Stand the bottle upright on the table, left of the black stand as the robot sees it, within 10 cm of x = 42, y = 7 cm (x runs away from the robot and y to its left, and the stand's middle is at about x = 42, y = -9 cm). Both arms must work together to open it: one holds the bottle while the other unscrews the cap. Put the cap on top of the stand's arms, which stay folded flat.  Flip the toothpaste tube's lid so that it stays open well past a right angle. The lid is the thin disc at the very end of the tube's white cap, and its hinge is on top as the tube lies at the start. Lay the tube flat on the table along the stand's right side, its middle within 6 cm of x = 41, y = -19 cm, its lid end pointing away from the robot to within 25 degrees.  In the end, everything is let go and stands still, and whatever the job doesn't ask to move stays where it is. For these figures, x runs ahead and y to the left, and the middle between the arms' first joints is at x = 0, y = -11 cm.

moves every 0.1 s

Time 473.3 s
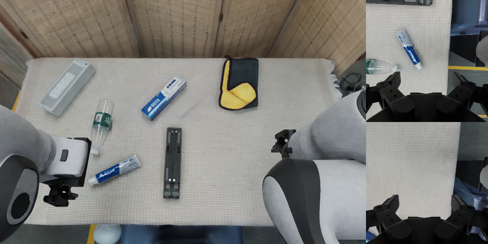C568 R557644270501600500501500400085e557559152 L431646267499600497499497400085e432559151

R490502501500498500500 L495500501500499495500
R481505503500496500500 L491501502501499491500
R467508505500495500500 L484501503501499488500
R455512507500495501500 L480502505501499487500
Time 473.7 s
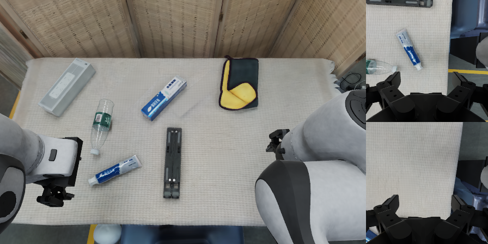C568 R553644271501600500505500400085e557559153 L428646267505600497500497400085e431559151

R449516507499495501500 L478502507501499487500
R462514505 L485502507501500490500
R463515506499498500500 L485502510501500491500
R461515507499498501500 L484503512501500491500
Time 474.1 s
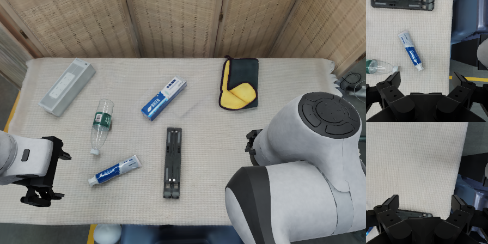C568 R541647272501600501510500400085e558557156 L423646268515599498501498400085e429559152

R455516508 L481504514501500489500
R464513506 L484504512500500491500
R462514507499498501500 L483505513500499491500
R459514508 L483505515500499491500
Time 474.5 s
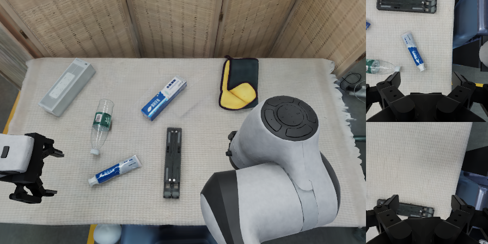C568 R532650273501600501513501401085e557556159 L418646270522598499501499400085e427558155

R453515509499497501500 L481504517501499490500
R462513507 L484504514501500492500
R461514508 L483504515501500491500
R459515509498498501500 L483505517500500491500
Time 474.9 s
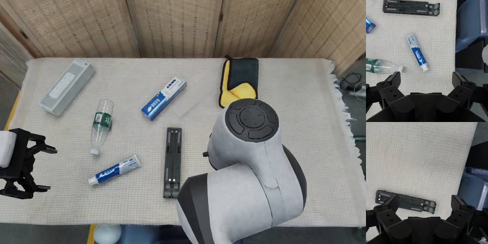C568 R520654274501600502517501401085e556554165 L413646273531595501503500400085e425556160

R453517509498498501500 L482505519500500489500
R462514507 L486504516500500492500
R460516507498498501500 L487505517500500491500
R458517508498498501500 L488504518499501491500
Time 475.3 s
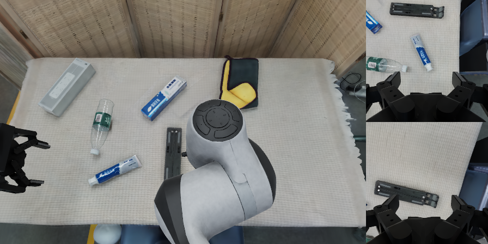C568 R510657275501600501520501402085e554552172 L407647276538592503505502400085e424554166

R452519509498498501500 L486503520500501489500
R462516507 L490503516499501491500
R460517507498499501500 L489503517499501491500
R459518508498498501500 L490503519499501490500
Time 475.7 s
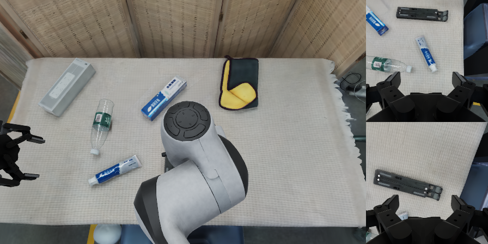C568 R499661277501600501523501403085e552551180 L403648280545589505506503400085e422553174

R454520509498497501500 L489503521499501489500
R463517507 L491503517499502491500
R462519508499498500500 L490504518498502491500
R461520509499498499500 L490503520499502490500
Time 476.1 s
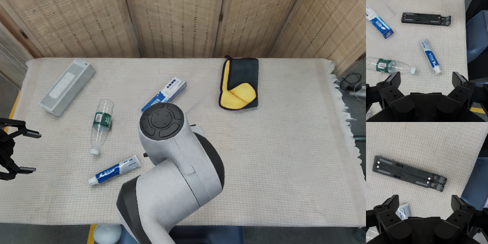C568 R488665277499600500526500403085e549551188 L400648285552585506507503400085e421552182

R456522510500497499500 L489503523499501489500
R465519508 L491504519499501492500
R463521509499498499500 L490505520499501492500
R462522510499497499500 L491504522499501491500
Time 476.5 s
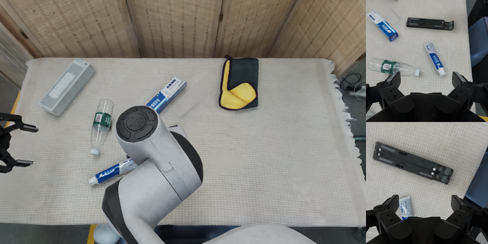C568 R478669279500600500529501404085e545552197 L397649289559581507508502400085e420552192

R456524511499497499500 L490503524500501489500
R465520508 L491504519500502492500
R463523508499498500500 L491505519500502492500
R461525509499497500500 L492505519500501491500
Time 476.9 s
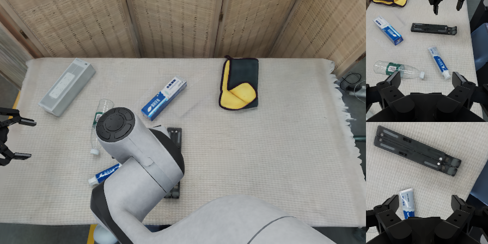C568 R468674280500600500533500405085e542554206 L395649294565576507509502400085e420553202

R456527510500497500500 L491503521500501489500
R464522508 L492504516500501491500
R463525508499498500500 L491504513500501491500
R462526509499497500500 L493504511500501491500
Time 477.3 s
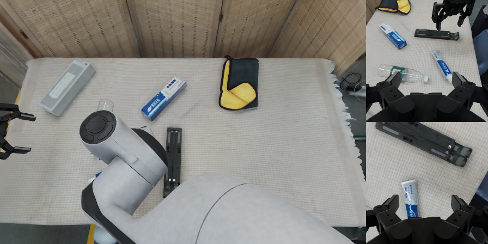C568 R459679281500600500536500407085e538558215 L393649298571570508509502400085e419555211

R457529510500497500500 L494502511501500489500
R465524508 L494502509501500491500
R464527508500498500500 L495502506501501494500
R466528509500498499500 L496502504500501496500
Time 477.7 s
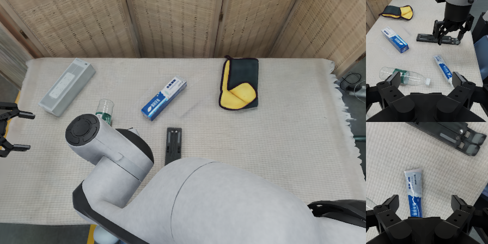C568 R449685282500600500539500408085e533563223 L392650300575566509510502401085e418557216

R467527510500498499500 L498500503501501497500
R469526510 L499499503
R476522509500499499500 L499499502
R480519508500499499500 L498500501
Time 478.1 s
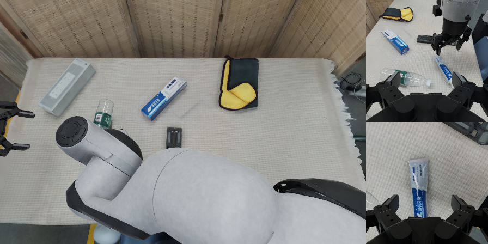C568 R441691283499600499541500409085e528568228 L392649300576564509510502400085e418557217

R484516508500498499500 L498501501
R486515507 L499502501
R487513506
R488513505501499499500
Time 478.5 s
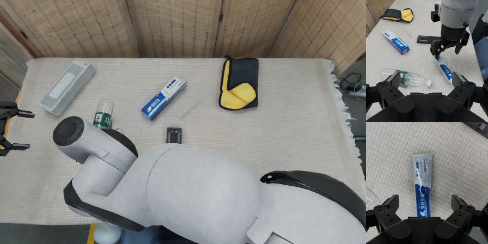C568 R438693284499600499543499410085e526571231 L391650301577564509509502400085e418558218

R489513505
R490513505501499499500
R490512505
R492510505
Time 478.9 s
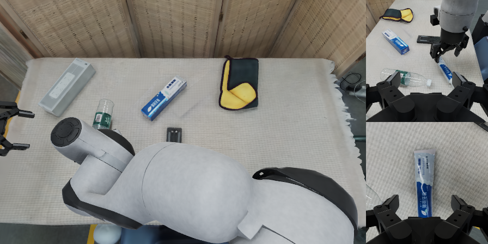C568 R436695284499600499544499410085e525572232 L391650301577564509509502400085e418558219

R494508504
R496507504
R497506504
R497506503
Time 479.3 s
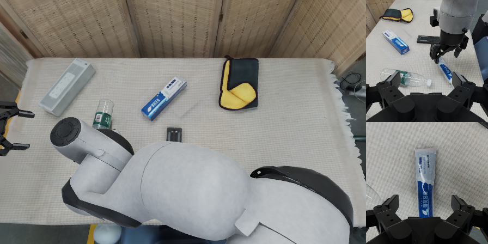C568 R435696284499600499544499410085e524573233 L391650301577564509509502400085e418558219

R497506503
R497506502
R498504502
R499502501
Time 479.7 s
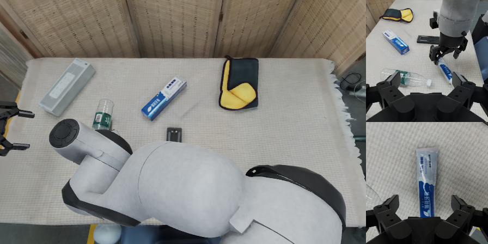C568 R434697285500600500544500410085e523574234 L391650301577564509509502400085e418558219

hold
hold
hold
hold
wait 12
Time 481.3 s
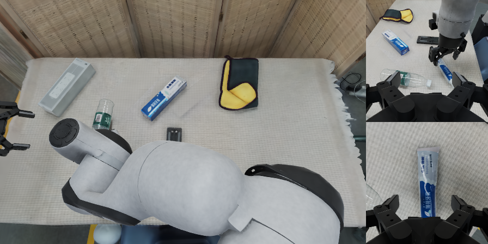C568 R434698285500600500544500410085e523574234 L392650301577563509509503400085e418558218

R502510498500498499473
R504522497500496499473
R504537497500497500476
R502549498500498500485
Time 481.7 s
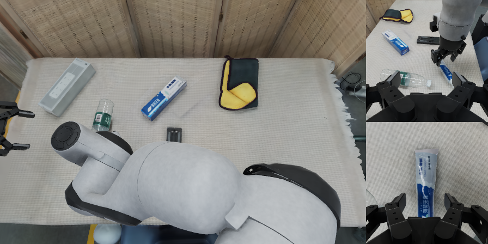C568 R436701284501600500546499411060e522576235 L392650301577563509509503400085e418558218

R499550500500499501495
R497546501
R495531502
R493518503
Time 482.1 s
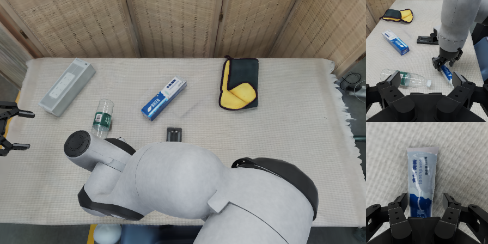C568 R437712283502600499547498412058e519580238 L392650301577563509509503400085e418558218

R493507505500500502460
R492502506501500502460
R493502506501500502460
R494503504500500502460
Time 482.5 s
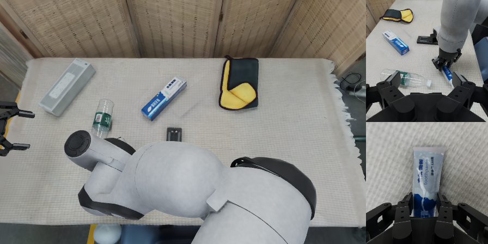C568 R436713284502600500546499411034e519581238 L392650301577563509509502400085e418558218

R495504503500500502464
R495505503500500502469
R495494503500500502469
R496484503500500502469
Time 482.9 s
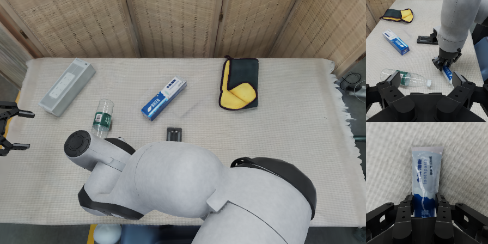C568 R436713284501600500546499411031e519580238 L392650301577564509509502400085e418558218

R498469504499501503490
R501456505497502505490
R503456503496502505490
R511453504492503508490 L508500502500500495500
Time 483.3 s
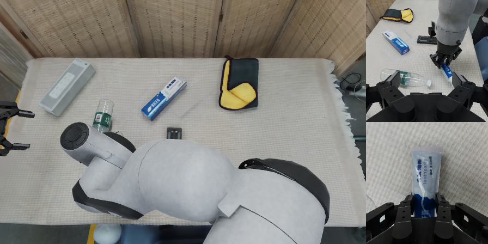C568 R434704286497600499544501410031e522577237 L392650301577564509509502400085e418558218

R516452504489504512490 L517501505500499489500
R517461501489503511490 L518501506500499488500
R522465503489503512490 L529502510501499485500
R523467502489503512490 L536504514501499484500
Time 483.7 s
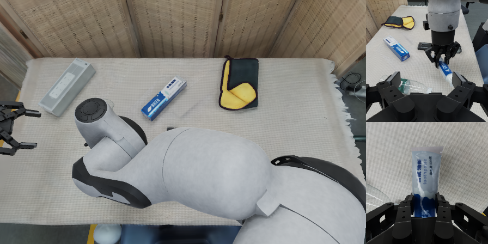C568 R437693290485598490538497408031e530573237 L398650302582557510511502401085e418558219

R523468501489503513490 L542504516502499483500
R525469505491503515490 L545504517502499482500
R527470507494503516490 L546504517502498482500
R528472508496503517490 L544503516502498482500
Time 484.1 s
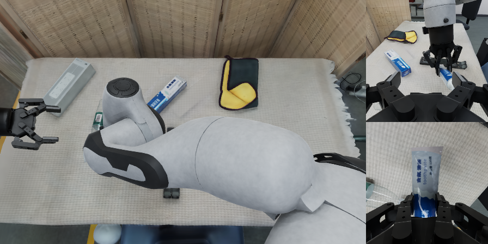C568 R442686294473595483534493406031e538570237 L409651306588546512513501401085e419559222

R529476510497503517490 L545503516502498482500
R530480512498503518490 L545502517503499482500
R529483513499503518490 L544502517503499483500
R529486515499504518490 L544502518504499483500
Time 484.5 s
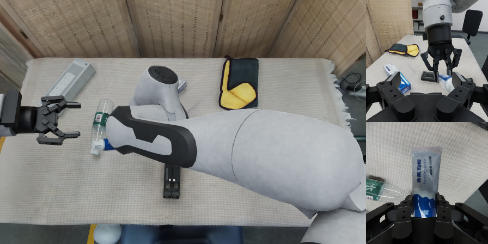C568 R452679301455587481531495405031e548567236 L425653311594531514515499401085e420561226

R529488516499504518490 L544503518504499482500
R528489517499504518490 L543503518504498482500
R527491518499504519490 L543504518504498482500
R525494519499504519490 L543504518505498482500
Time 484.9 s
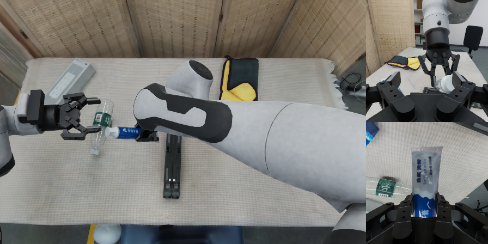C568 R460677307442580482526497404031e555567236 L437654315597519516517497401085e422563229

R523496518498503520490 L541503518505498483500
R524497520498504522490 L541502519505498481500
R525498523497504524490 L540502519506497480500
R520497520498503521490 L532502516506497482500
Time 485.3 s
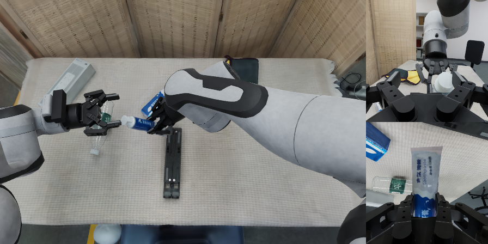C568 R470678314428567484520499402030e565570240 L453655320598502518518496402085e424566235

R517497521498503521490 L522502513505497484500
R510494521499503520490 L512500511505498485500
R506492520499502519490 L506498510505497486500
R504491519499502517490 L503497510506497487500
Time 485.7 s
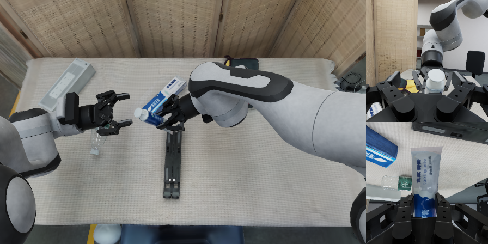C568 R477680319419557485517498401030e573575244 L459656322598491519518494402085e425570240

R503491517500502515490 L501497510506497489500
R500490513501501513490 L498497509505498490500
R497490512501501514490 L496496509505498492500
R496489512500502515490 L493496509505498494500
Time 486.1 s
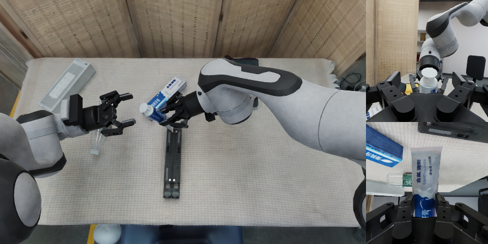C568 R478680323415551486515498401030e577579247 L461656322597487519518493402085e425571242

R495489513500502516490 L492495509505498494500
R496490514500503517490 L492495509505498495500
R497490515500503517490 L493495509505498495500
R497489512501503515490 L494498508504498496500
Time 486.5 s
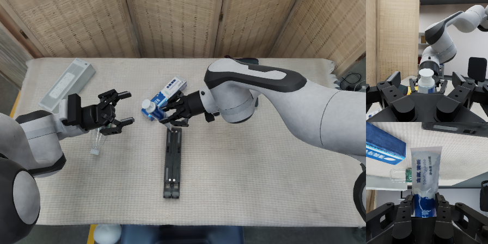C568 R478681325411543488513498401030e580583249 L460655323597484520520495402085e424572242

R496488509501502512490 L496500506503499497500
R496487507501501509490 L499501503
R495486505502500508490
R495486505502500507490
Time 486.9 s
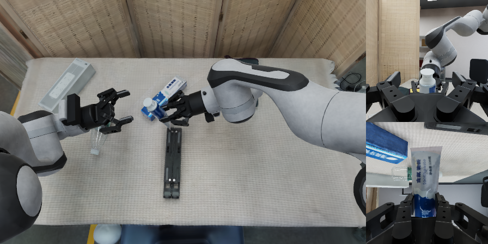C568 R478681326409539488512498401030e582586250 L459655324596481520520497402085e424574244

R496486504502500507490
R498490504502500506490
R500494502501501504490
R500498501
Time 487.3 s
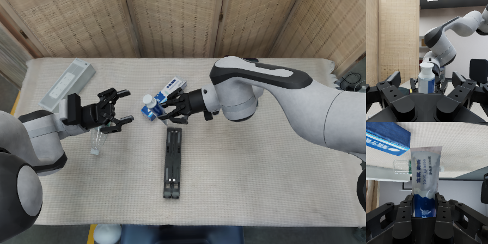C568 R478678327407535489512500401030e583587250 L459655324596481520520497402085e424574244

hold
hold
R499501498
hold
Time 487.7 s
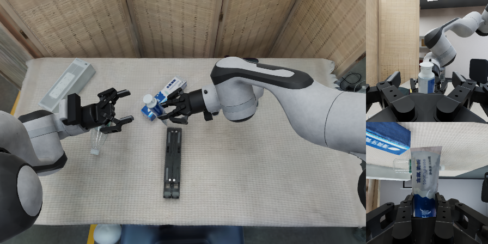C568 R477678327406534489511500401030e584587251 L459655324596481520520497402085e424574244

hold
hold
hold
hold
hold
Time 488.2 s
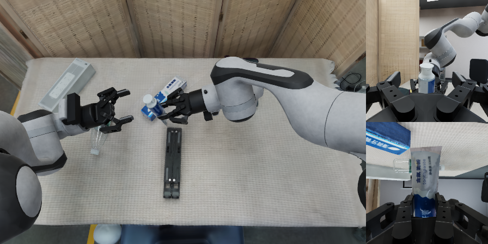C568 R477678327406534489511500401030e584587251 L459655324596481520520498402085e424574244

hold
hold
hold
hold
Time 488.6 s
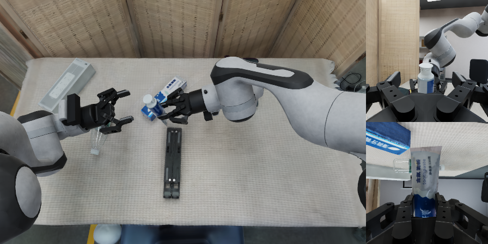C568 R477678327406534489511500401030e584587251 L459655324596481520520497402085e424574244

hold
hold
hold
hold
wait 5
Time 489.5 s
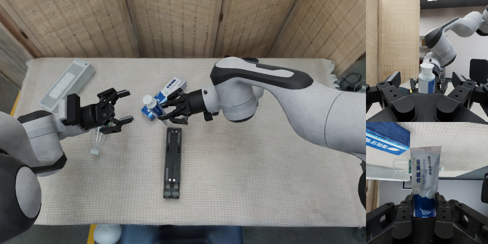C568 R477678327407534489511500401030e583587250 L459655324596481520520497402085e424573244

hold
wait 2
L510498503502500501463
L520495505505501502463
L530492507505501502467
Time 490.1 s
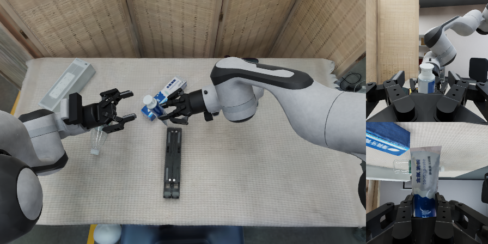C568 R478678327407534489511500401030e583587250 L461655324597482519519498402067e425573243

L536491508504500501476
L533492509504499500485
L526494507503498499494
L515497505502498499500
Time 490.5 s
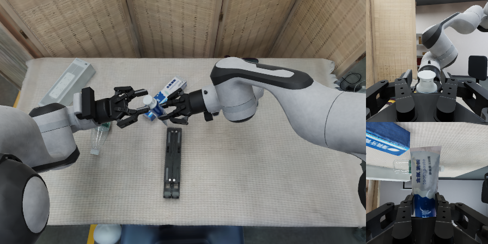C568 R478678327407534489511500401030e583587250 L471652326597484517518501402048e428571242

L506499503501498498500
L500500502501498498460
L497500502501497498460
L497500502501497498460
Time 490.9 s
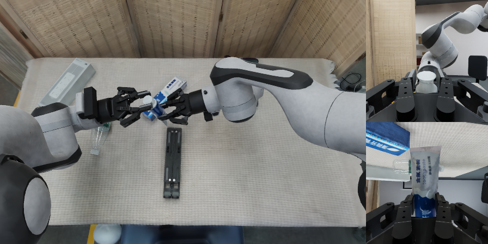C568 R477678327407534489511500401030e583587250 L472652326597484517517500402032e429571242

L497499503501497498465
L497499503502498498471
L497499503502498498471
R506498502501500492490 L498498503500498506471
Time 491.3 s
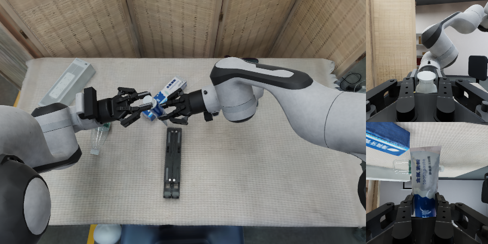C568 R478678327407535489511500401030e583586250 L472653326597484517518500402029e429571241

R513498503503500485490 L498497503499497514490
R519495504504500478490 L499495502498498522490
R522492502504499473490 L499493500497498526490
R523490500504499471490 L500492498496498527490
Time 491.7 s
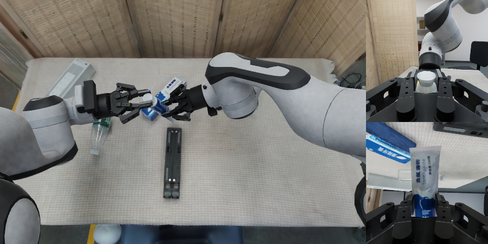C568 R481678329412547491511501401030e579581247 L472652328598500519519501402029e430566236

R524490498505500470490 L500493496495499527490
R524491496505500470490 L501496495495499527490
R524492496505500470490 L503498495495499526490
R524492496505500470490 L504499495495499526490
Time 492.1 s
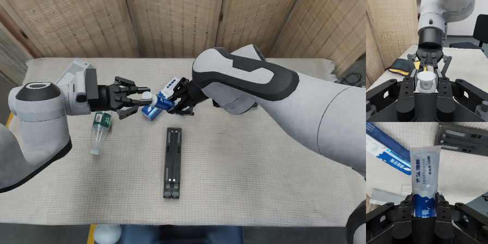C568 R487673331431572495511504401030e567569238 L472650328593531520520503402029e432558222

R523491496505500471490 L504499495494500526490
R522490496505500471490 L505499496494500526490
R521490497505500471490 L505499496494500526490
R521489498505500471490 L506500497494500526490
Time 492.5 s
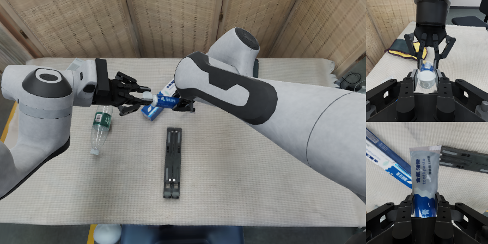C568 R491669331450587499511505401030e560564232 L472650328583553518520503402029e433555214

R520488498505499472490 L507499498494500526490
R519487498505499472490 L508499499494500526490
R518485500505499472490 L509498500494499526490
R517484501504499472490 L509498501494499526490
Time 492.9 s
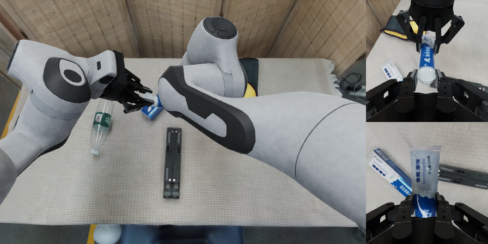C568 R495664331475597505512508401030e554560226 L473650327565575515519503402029e434553209

R515484502504499472490 L508498503494499526490
R511490502502499480490 L507498504496499518490
R508497503501499487490 L505499504497500510490
R506503503500498493490 L504499504498500504531
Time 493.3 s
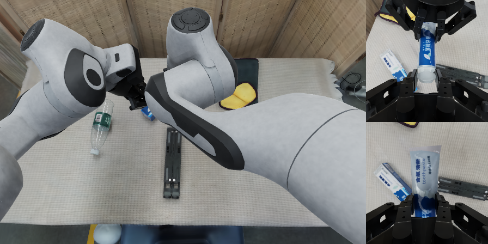C568 R497659330495599509513509401030e551559223 L474649327548587512519502402029e435553208

R505506503499498496490 L503500504498500502531
R505507503499498496490 L493495503498497502540
R506507503499499496490 L483491502498494503540
R508512501498506498490 L468492501497489504539
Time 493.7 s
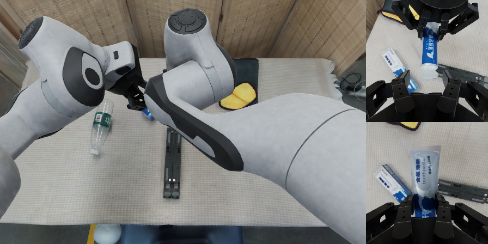C568 R498659330498600509514509401030e551559223 L472647327547588513524501403059e434553207

R509516499498513500490 L456493500496484504530
R509515498498515501490 L458497498497485503522
R511519491498517501490 L456505497496483503513
R512522484498519501490 L456512497496482504500
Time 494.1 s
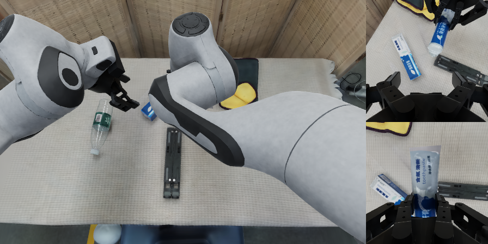C568 R501663330499600507502507400030e551560225 L462645328543588517537499407085e432552204

R510521482499517501490 L462514497496484504500
R510522478499518502490 L462519498496483504500
R510522474500520503490 L460522499497482504500
R509518475500518503490 L465520499497484504500
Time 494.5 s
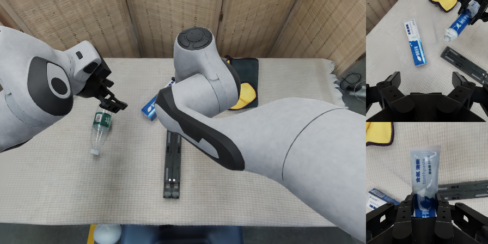C568 R505671325500600503481503402030e551560224 L449650328537590522556497417085e431552203

R509517472500520503490 L463523499497484504500
R510517470500521503490 L462526500496482504500
R508514473500519503490 L466524500496484504500
R509516471500520503490 L465529501496483504500
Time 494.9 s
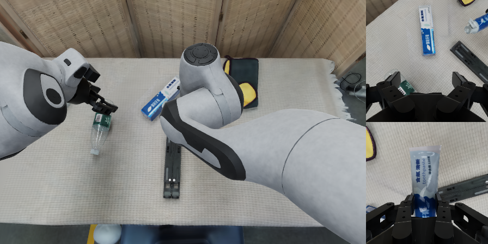C568 R507677319500600501463501407030e551559222 L439655327531591526570496428085e430552203

R509518470500521503490 L464534503496482505500
R508516473501519503490 L469532504496484505500
R508518472501520503490 L468537504495483505500
R508519471500522503490 L468539505495482504500
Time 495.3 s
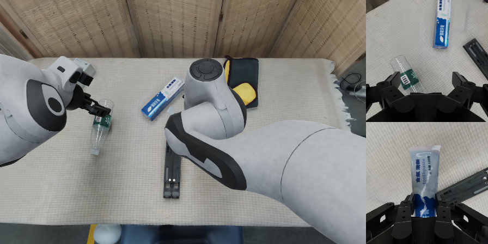C568 R509683312499600499447499416030e551558221 L430663327524593528582496442085e430553206

R508516474500519503490 L472536505496484504500
R508518473500520503490 L472540505496484504500
R508520473500521503490 L472543505496482504500
R507518476501519503490 L476540505496484504500
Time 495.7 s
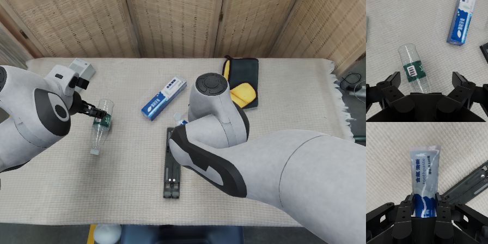C568 R511690306497600498432496427030e551558220 L422672328517594529591497458085e431554212

R507520475501520502490 L478544505495483504500
R507523475500522503490 L480548505495482504500
R505520478500520503490 L483544505496484504500
R505525478500522503490 L487544505496482504500
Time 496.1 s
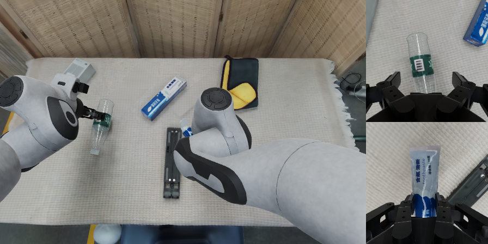C568 R513696300496600497419495442030e551558221 L417683328510596528597497475085e432557219

R505529480500523503490 L491541504496480504500
R503525483500519503490 L495532504496484503500
R502527486500518503490 L498523504497491503500
R502525489500517503490 L498514505498496503500
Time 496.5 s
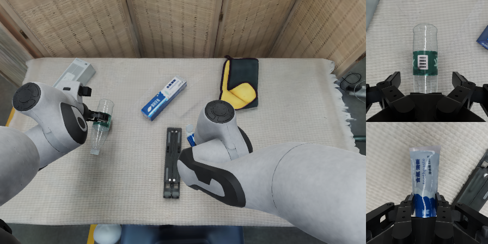C568 R515702296495600496411494455030e551559222 L416690328505596526599498489085e434560225

R501523491500516503490 L497508506
R501521492500514503490 L497506506
R500516494500511502490 L497506506
R500513496501509502490 L498506505
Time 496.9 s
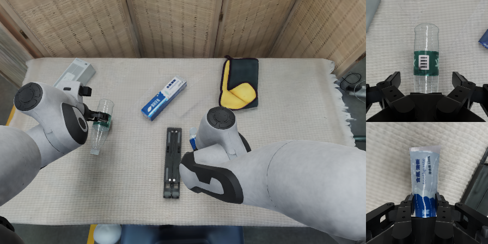C568 R515709294493600496406492468030e551561227 L415691328504597526600499491085e435560226

R500512497501507502490 L498506505
R500511497501505502490 L499505504
R500512497501505502490 L499504503
R500512497501505502490 L500502502
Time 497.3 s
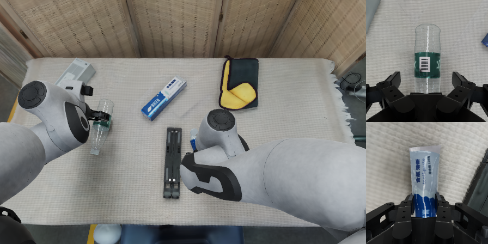C568 R515711294493600495404492472030e551562229 L415693329502597525600500491085e435561227

R500511498501504502490
R500508498501503502490
R500506498502503501490 L500498499
R500506498502503501490 L500498499
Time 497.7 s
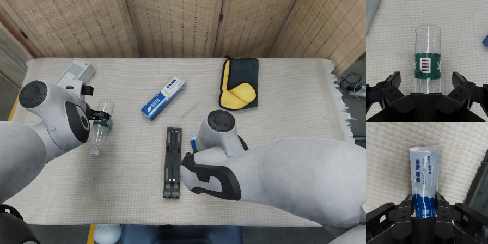C568 R515712294493600496404492473030e550562229 L415693329502597525600500491085e435561228

R500506498501502501490 L500498498
R500506497 L501498498
R501506497 L501498498
R501506497 L501498498
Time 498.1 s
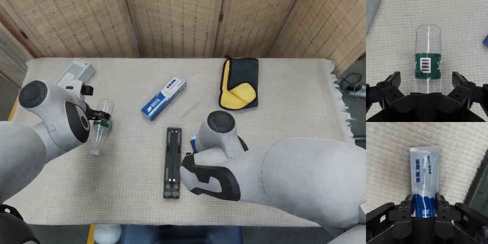C568 R515712294493600496404492473030e550562229 L415693329502597525600501491085e435561228

R501506497 L501498498
R501506497 L501498498
R501505497 L501499498
R501505497 L501499498
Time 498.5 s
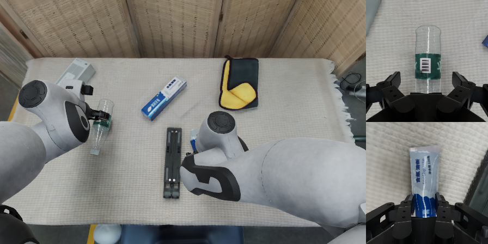C568 R515713294492600497404492473030e550562229 L415693330502597525600500491085e435561228

R501505497 L500500498
R501505497 L500500498
R501505497 L500500498
R501505497 L500500498
R501505497
R501505497
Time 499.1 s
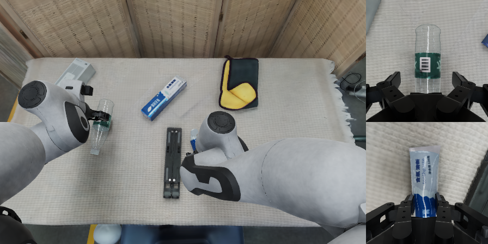C568 R515713294492600497404492473030e550562229 L415692329502597525600500491085e435561227

R501505497
R501505497
R501505497
R501504497500502501525 L501515504500501500500
R501502497500502501525 L503529509
R501502497500501501525 L503544509
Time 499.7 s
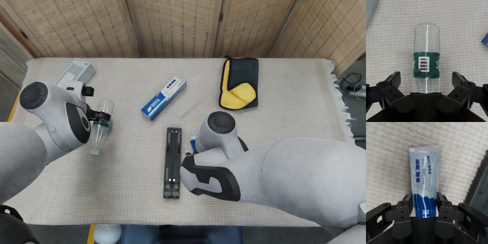C568 R515713294492600497404492474037e550562229 L415693329502597525600500491085e435561228

R501502497500501501518 L501555510
R500501498500501501509 L498553510
L496548511
L496542513
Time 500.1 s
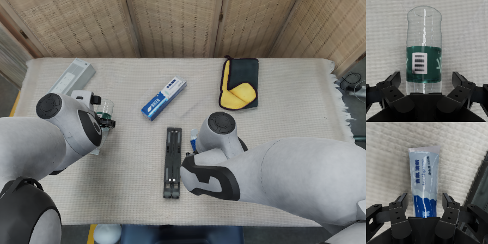C568 R515713294492600497404491474055e550563230 L416708328502597524600500491085e436567237

L496529514
L497519513
L498509512502502499460
L499503511502502499460
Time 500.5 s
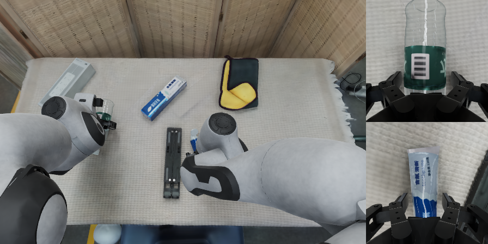C568 R515714293492600497403491476055e550563230 L416712329502597524600501490076e435570241

L499502510502502499460
L499503509502501499460
L499503508501501499460
L499504507501501499460
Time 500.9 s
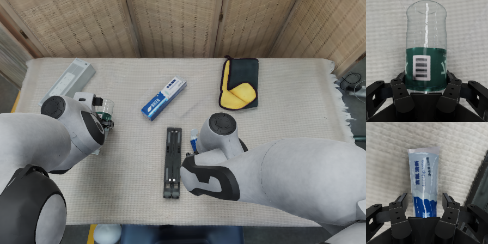C568 R515714293491600497404491475055e550563230 L416712330502597525599501490056e435570241

L500499507499499497460
L500495506497497496460
L502487503492493491490
L502480500488488488490
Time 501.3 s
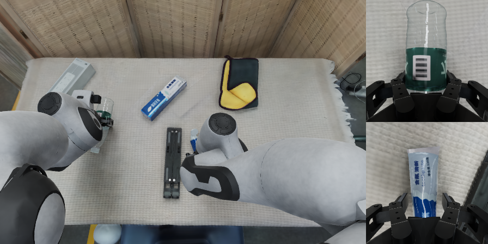C568 R515714293491600497404491475055e550563230 L416711330504597523600497492056e434570241

L504474498485484485490
L506469496484483485490
L509469493483482485490
L510470491482482485490
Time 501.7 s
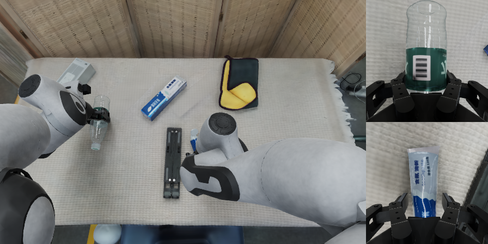C568 R515713293491600497404491475055e550563230 L417703330520597510597479511056e433568238

L511472489481482486490
L511474488481482486490
L510475486481482486490
L511476485481482485490
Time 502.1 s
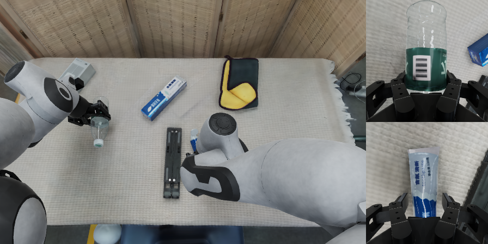C568 R515713293491600497404491475055e550563230 L421696328532595500591469529056e431567236

L512476485481482484490
L514477485481481484490
R500489500501492500500 L516478485482481484490
R500478500501484500500 L517479484482481484490
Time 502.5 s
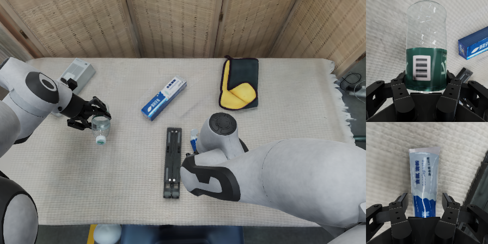C568 R515713293491600497404491473055e550562229 L425690323548588492578462549056e429567236

R500464500501482499500 L516482485483483486490
R500454499500482498500 L514484486485485487490
R500448499501483498500 L513485487486487488490
R500458498500487499500 L510487490489490491490
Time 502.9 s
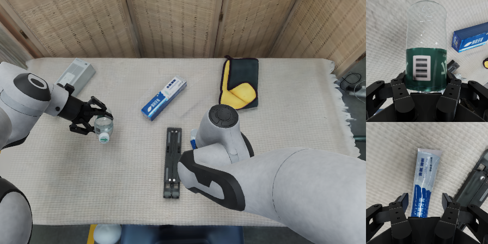C568 R514701294492600497411492454055e551558220 L429686319561578489563460566056e427567236

R499458499500487499500 L510488490489490491490
R498458499500486499500 L511489490488489491490
R496454500500485499500 L512489488487489490490
R496462501500488499500 L509491489489491492490
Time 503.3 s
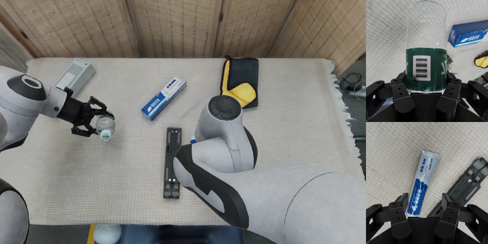C568 R514691293493600497418493444055e550554210 L432684318568573488555461574056e426567236

R493459503500488499500 L510493487489490491490
R490457504500487499500 L511493486488489490490
R488453505499485499500 L513493484487489489490
R488461505499488500500 L511494486489491491490
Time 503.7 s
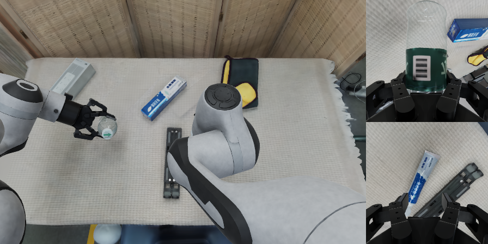C568 R512679294495600498426494433055e549552202 L435682316575566489545463581056e425567236

R485460506499488500500 L511494486489491491490
R482459506499487500500 L513494486488490491490
R478455506499485500500 L514493484487489490490
R480463506499488500500 L512494486489491491490
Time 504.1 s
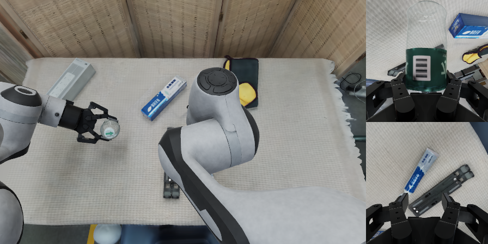C568 R508666295496600498437495423055e549552196 L438682313581558491534467588056e424567236

R477463507500487500500 L512494485489490491490
R474463507499486500500 L513493485488490490490
R470461508499485500500 L514493484487489489490
R475468508499488499500 L512493486489491490490
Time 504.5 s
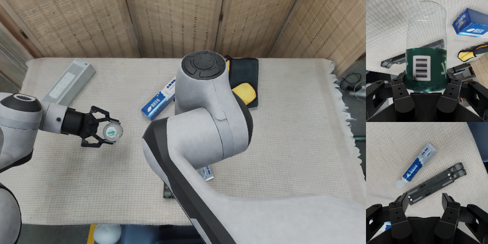C568 R501656296496600498448496415055e548551194 L441682310586550494523472593056e423567236

R471470509499488499500 L512494486489491490490
R468472510499487498500 L513495486489490490490
R463472512499485498500 L515496485488489489490
R469479513499487498500 L513496486489491490490
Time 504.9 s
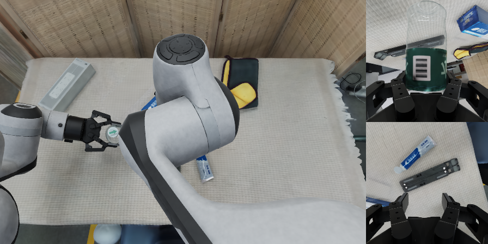C568 R492647296495600499459497409055e547552195 L444682307590543498512478597056e423567235

R466484515499487498500 L512498486489491490490
R463489516499486497500 L512499487488490489490
R457491517499485497500 L512501487487489488490
R464494515499488497500 L510501489489491490490
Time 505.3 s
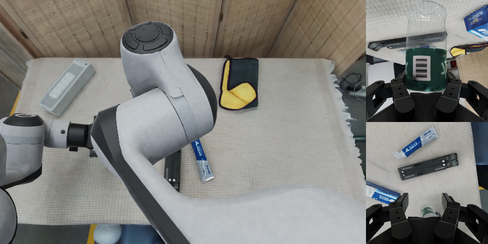C568 R481643298496600499472498404055e546552199 L447683305593536504502486599056e422567236

R461498515499487498500 L509505491489491490490
R460502516499486497500 L508507493488491489490
R455504516499485497500 L507510494487490488490
R462504515499488497500 L506508494489492489490
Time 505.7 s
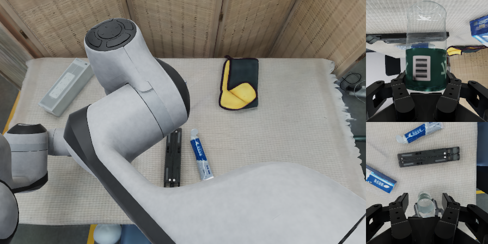C568 R470643299497600499485499401055e544554206 L449685303595529510492494599056e421568237

R461508515499488497500 L504509496492495492490
R462511515500488497500 L503508497495497494490
R463512514500488497500 L503507499496499495490
R465512513500489498500 L502506499497499496490
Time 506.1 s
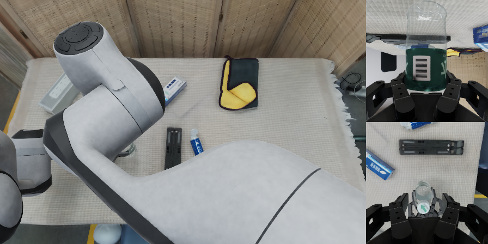C568 R459645299497600499497499400055e542557214 L449689302596526512488498599056e420571240

R473510513500492498500 L502504500498500496490
R478509513500492498500 L501503501499500496490
R482508513500492497500 L501503501499500497490
R483507512501492497500 L501503501499500497490
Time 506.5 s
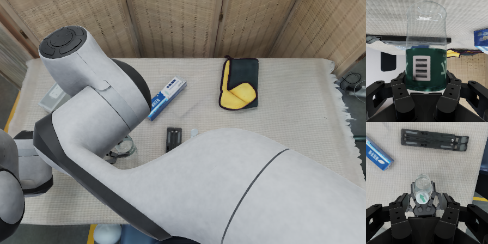C568 R453647300497600499506499400055e540559219 L449690302596526512488499599056e420571241

R485507511501493497500 L501504501499500497490
R486507510500494497500 L501504501499500497490
R488507510500494497500 L501505501499500497490
R488507510500494497500 L502506501499500497490
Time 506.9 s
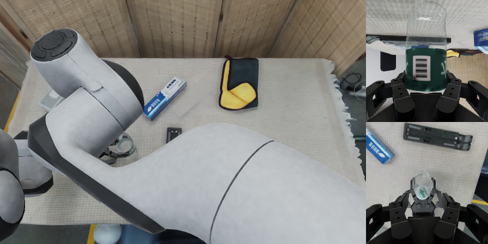C568 R450649300498600499513499401055e538560221 L449690302596526512488500599056e420572241

R488507510501494497500 L502507501499501497490
R491505510501496497500 L502507501
R493504510501498497500 L502507501
R496503510 L502507500
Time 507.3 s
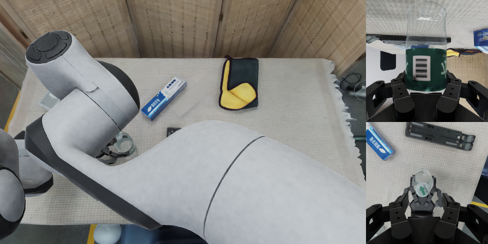C568 R448650300498600499516500401055e538561223 L449690302596525512488500599056e420572241

R497503510 L502507500
R498503509 L502507500
R498503509 L502507499
R497503508 L502507499
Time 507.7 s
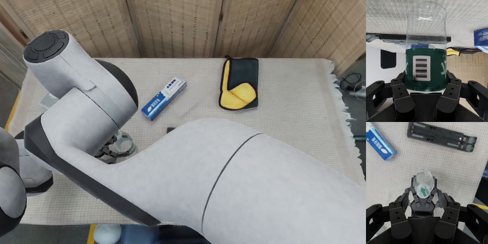C568 R448650301499600500517500402055e537562223 L449690303597523512488500599056e419573242

R497502506 L502507499
R498501504 L502507499
R500500501 L502507499
L502507499
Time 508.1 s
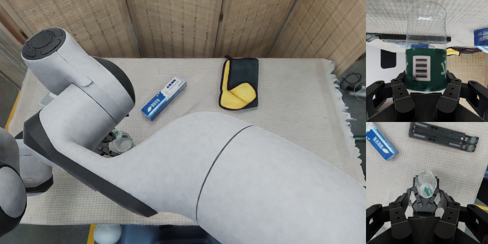C568 R447651303500600500518500402055e536563226 L449690303597523512488500599056e419573242

R501499499 L502507499
R501498499 L502507499
R502499499 L502507499
R502499499 L502507499
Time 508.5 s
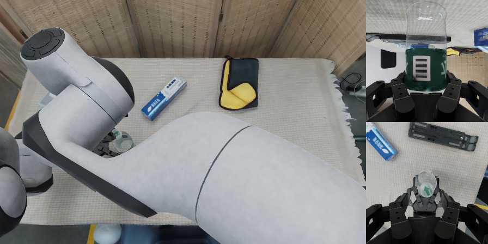C568 R447651303500600500517500401055e536563226 L449690303597523512488500599056e419573242

R502499499 L502507499
R502499499 L502507499
R502499498 L502507499
R502499498 L502507499
R502499498 L502507499
R502500498 L502507499
R502500498 L502507499
R502501498 L502507499
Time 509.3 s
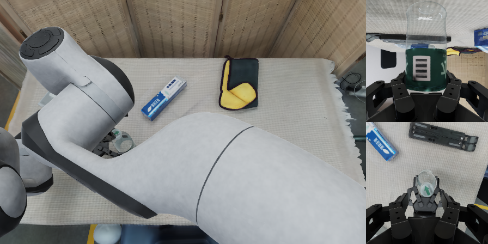C568 R447650303500600500516500401055e536563225 L449690303597523512488500599056e419573242

R502502498 L502507499
R501502499 L502507499
L502507499
L502507499
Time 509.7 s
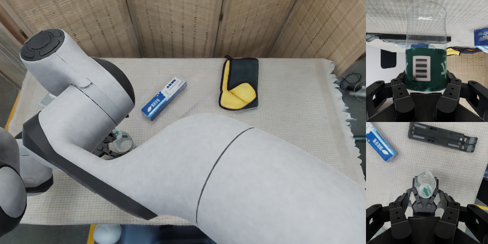C568 R447650302501600500517500401055e536563225 L449690303597523511488500599056e419573242

L502507499
L501507499
R498509500 L501507499
R496519501 L501507499
R496528501 L501507499
R495535502 L501507499
R495533503 L501507499
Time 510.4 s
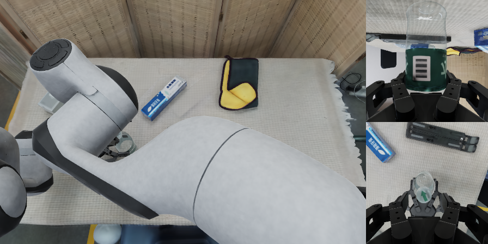C568 R448657301501600500517499401055e536563226 L449690303597523511488500599056e419573242

R494529504 L501507499
R494519504 L501507499
R493511505 L501507499
R493506505 L501507499
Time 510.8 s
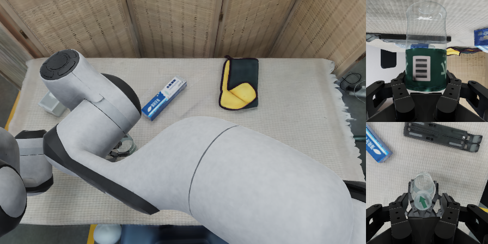C568 R448662301501600499517499401055e535564227 L449690303597523511488500599056e419573243

R493504505 L501507499
R494503504501500501460 L501507499
R496503502501500501460 L501507499
R496503502500500501460 L501507499
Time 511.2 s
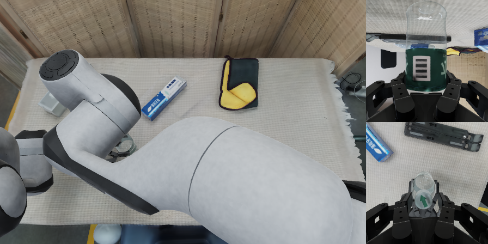C568 R448662301501600500517500401038e535564227 L449690303597523511488500599056e419573243

R497503502500500501460 L501507499
R497503501500500501466 L501507499
R497504499499500500471 L501507499
R497504499499477500471 L501507499
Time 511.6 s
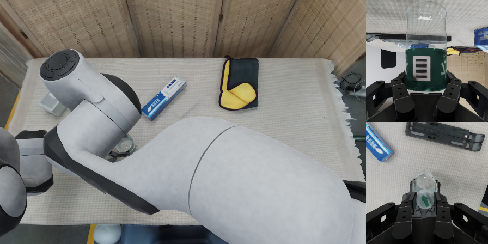C568 R448661302500600500518500402028e535564227 L449690303597523511488500599056e419573243

R497504499499453500471 L501507499
R497504499499434500490 L501507499
R498504499498424500490 L501507499
R498504499497420501490 L501507499
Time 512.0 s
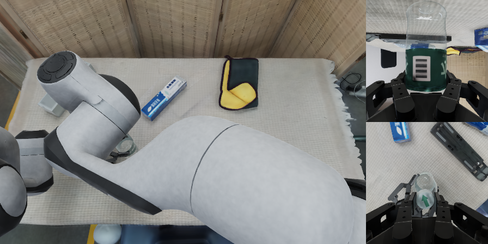C568 R447661302501600502571501429028e536565228 L449690303597522511488500599056e419573243

R498504498497419500490 L501507499
R498504498497417500490 L501507499
R498504498497417500490 L500507499
R499504497497417500490 L500507499
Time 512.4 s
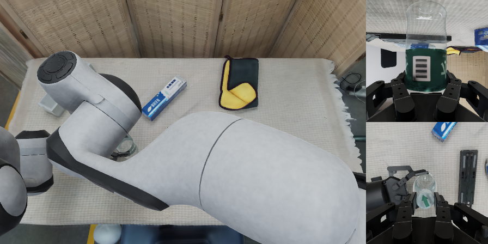C568 R447661302500600503600500503028e538565230 L449690303597522511488500599056e419573243

R499505497497417499490 L501507499
R500507497496417499490 L501507499
R500509497496417499490 L501507499
R501501498496441499490 L501507499
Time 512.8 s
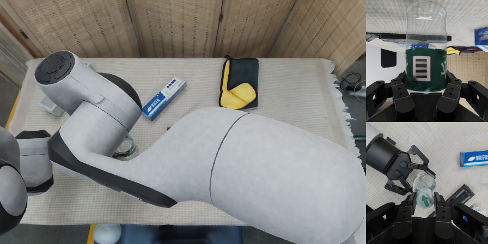C568 R447660302500600504567497574028e540566232 L449690303597522511488500599056e419573243

R501492498496465499490 L501507499
R501480498496483499490 L501507499
R501469499496491499490 L501507499
R501472499496494500490 L500507499
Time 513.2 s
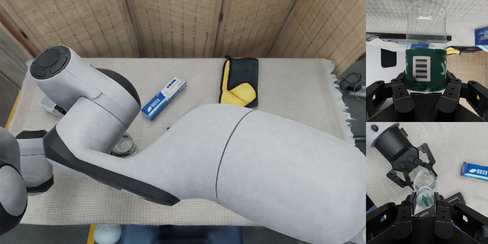C568 R447656302501600503552497586028e541566232 L449690303597522511488500599056e419573243

R501478499497496501490 L500507499
R501486499497497501490 L500507499
R502492498496498501490 L500507499
R502493498496498501490 L500507499
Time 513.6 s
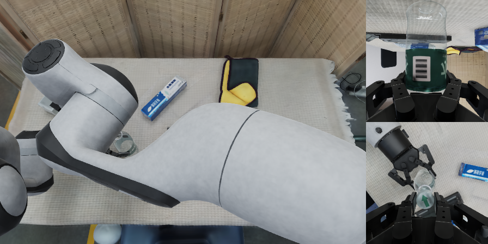C568 R447654302501600503551497586028e541565231 L449690303597522511488500599056e419573243

R501493498496498501490 L500507499
R500493499497498501490 L500507499
R499495500 L500507499
R498498500 L500507499
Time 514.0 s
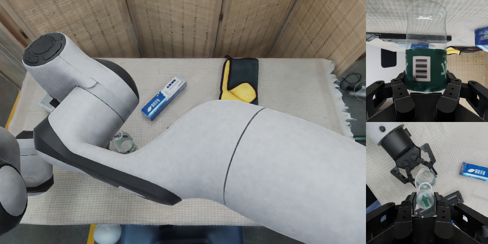C568 R447652302501600501549499587028e542565231 L449690303597522511488500599056e419573243

L500507499
R498502500 L500507499
R499503500 L500507499
R499502500 L500507499
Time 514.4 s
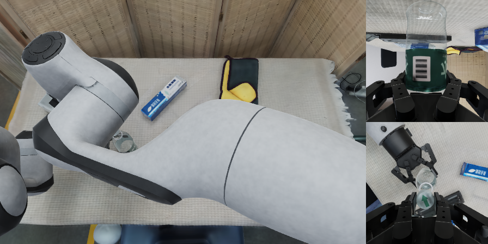C568 R447652302501600500549500587028e542565232 L449690303597522511488500599056e419573243

R499502501 L500507499
L500507499
L500507499
L500507499
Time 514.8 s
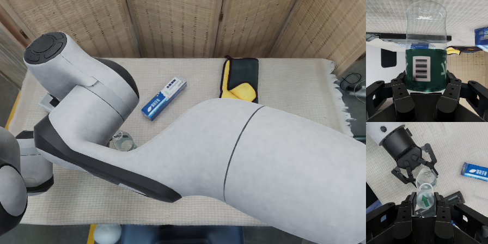C568 R447652302500600499549500587028e542565232 L449690303597522511489500599056e419573243

L500507499
L500507499
R509499498500505500490 L500504499500500501490
R519498496500511500490 L500500500500500500490
R533499492501514500490
R546500488502515499490
R554501485503515498490
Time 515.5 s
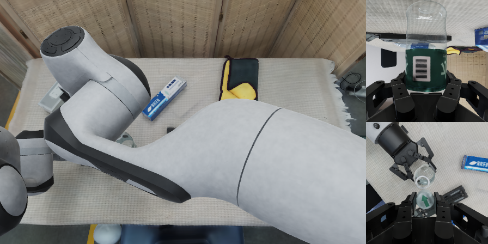C568 R452651302498600496556504583028e544564230 L450690303597522511489500599056e419573243

R557507483504515498490 L500500500500500500529
R558512482504515497490 L500500500500500500529
R558516483505514497490 L500500500500500500529
R556524484505513497490 L499498500500500500521
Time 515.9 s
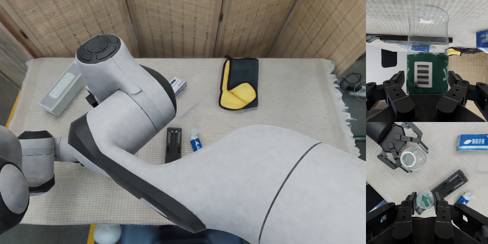C568 R465653298498600495567505574028e547557219 L450692302597522511489501599072e419574244

R553530486505513497490 L499495502501500500512
R551534488505513497490 L498492502
R545540491505513498490 L499492502
R539543493504514498490 L499493500
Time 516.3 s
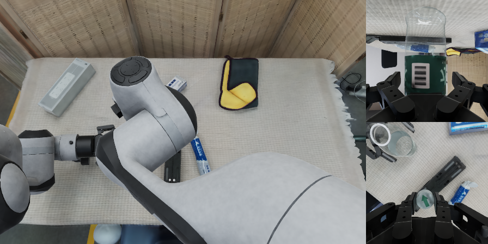C568 R477663295499600497575503566028e547555211 L450692303597522511489500599085e419575244

R534545494504515498490 L499494499
R528548495504516498490 L498494498
R523550497504515498490 L497495497
R519552498503515499490 L496496496
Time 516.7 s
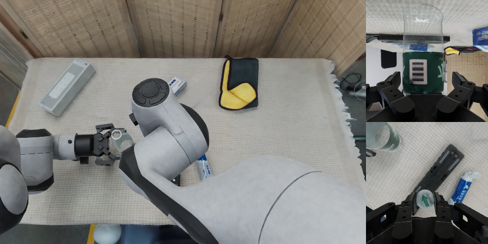C568 R483674293500600498582502558028e548555212 L449691304597522511489499599085e419574243

R514554499502515499490 L494497495
R511556500502515500490 L493497494
R508556500502514500490 L492497493
R505556499502515500490 L490496493
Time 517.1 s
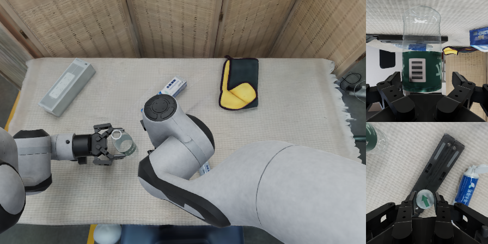C568 R487688293500600498588501547028e550558221 L447690304597522513487499599085e418574243

R504556499502517500490 L489496492
R503543499502514500490 L491495492
R502538499502512500490 L490495492
R502534500502511500490 L489495493
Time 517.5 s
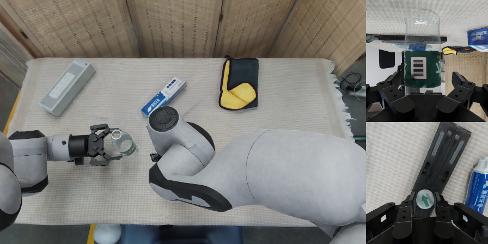C568 R487702292500600497594501535028e550564231 L445690304597522513487499599085e417574243

R502529502503508500490 L488495493
R502524503503506500490 L487495493
R502516504503504500490 L486494493
R502509505503503500490 L486494493
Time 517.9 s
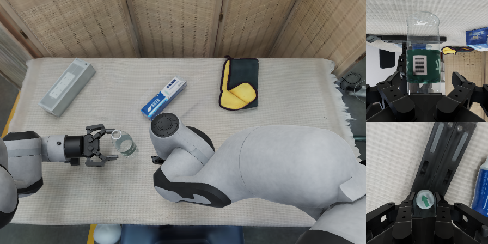C568 R487709292500600498595501531028e549567236 L441689303597522514486498599085e416573242

R501505505503502500490 L486494494
R502505504502502500490 L486495494
R502505504502502500520 L486495494498502499500
R502505504502502500520 L486495494498502499500
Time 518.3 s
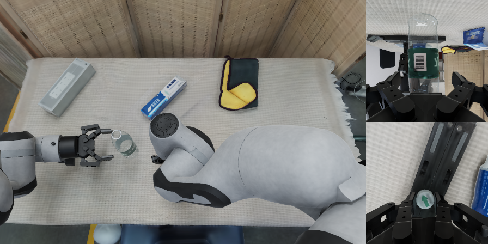C568 R487709292500600498595500530032e549567236 L437688302596522514486498599085e414573242

R502496504502502500520 L486495494498502499500
R502486504502502500513 L487495494498503499500
R501471503 L489496494498503499500
R501461501 L491497494498503499500
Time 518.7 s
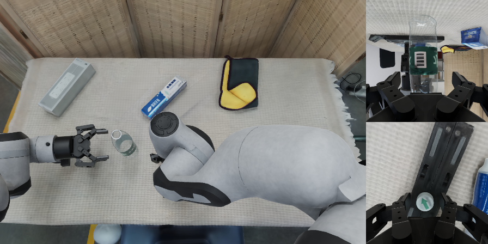C568 R487709293500600499596501529048e549567236 L434687302596522514486498599085e413573241

R504457498 L493498494497503499500
R508458496 L494498494497503499500
R510468495 L495499495497503499500
R511474493 L496499495497503499500
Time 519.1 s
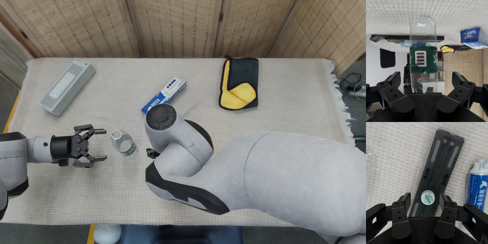C568 R485698295499600501596501528048e549562229 L433687302597522514486497599085e413573241

R511479492 L496499495497503499500
R511482491 L496499495497502499500
R510483491 L496499495497502499500
R510484491 L497499495497502499500
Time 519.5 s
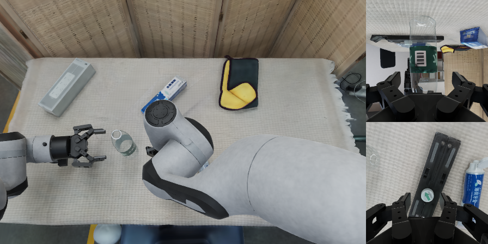C568 R485694295499600501596501528048e549561226 L432686302596522514486497599085e413573241

R510484491 L497499495497503499500
R510484491 L497499495497503499500
R510486491 L497499495497503499500
R510489491 L497500496497502499500
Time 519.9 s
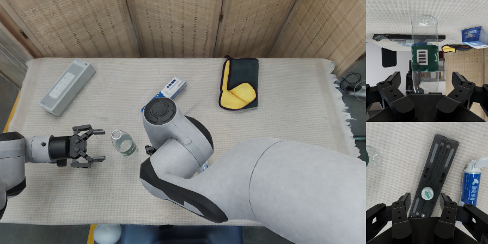C568 R485691295499600501596501528048e549559224 L432686301597522513488498599085e412573241

R510492491 L498501498
R510494490 L499503499
R510495490 L500503500
R509495492 L501503500
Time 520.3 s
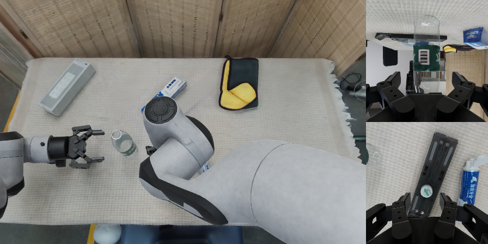C568 R486690294499600500596501528048e549559222 L431686300597521511488500599085e412574241

R507496494 L501502500
R504497496
R501499498
hold
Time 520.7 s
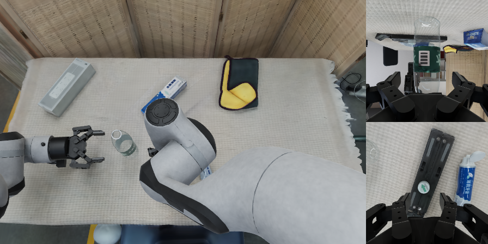C568 R488689293501600500596499529048e549557219 L431686300597521511489500599085e412574242

hold
R499501502
R499501502
R498501502
R498501501
R498501501
R498501501
R498501501
R498501501
R498501501
R498501501
R498501502
R498501502
R498500502
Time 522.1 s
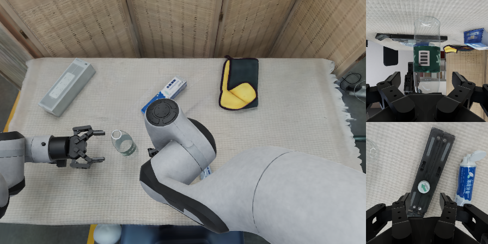C568 R488689293501600500596500529048e549558220 L431686300597521511489500599085e412574242

R499500502
hold
hold
hold
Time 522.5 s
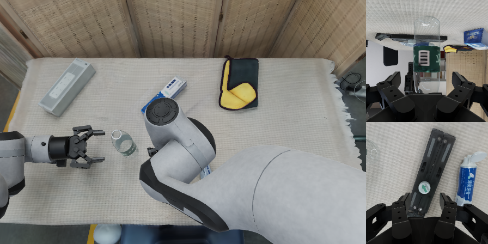C568 R487689293500600500596500528048e549558220 L431686300597521511489500599085e412574242

hold
hold
hold
hold
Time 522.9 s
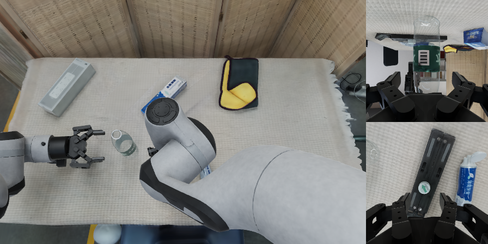C568 R488689293500600500596500528048e549558220 L431686301597521511489500599085e412574242

hold
hold
hold
hold
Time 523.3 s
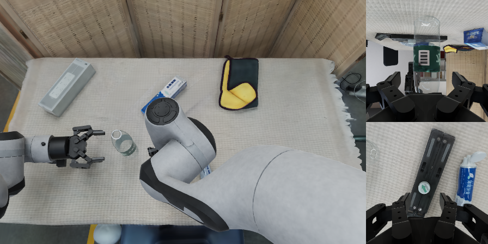C568 R488689293500600500596500528048e549558220 L431686300597521511489500599085e412574242

hold
hold
hold
hold
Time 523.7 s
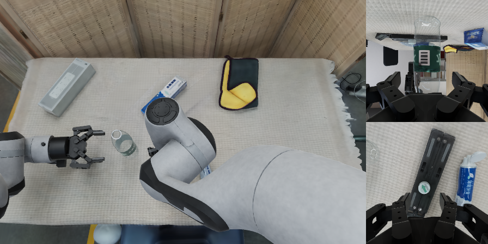C568 R488689293500600500596500528048e549558220 L431686300597521511489500599085e412574242

done
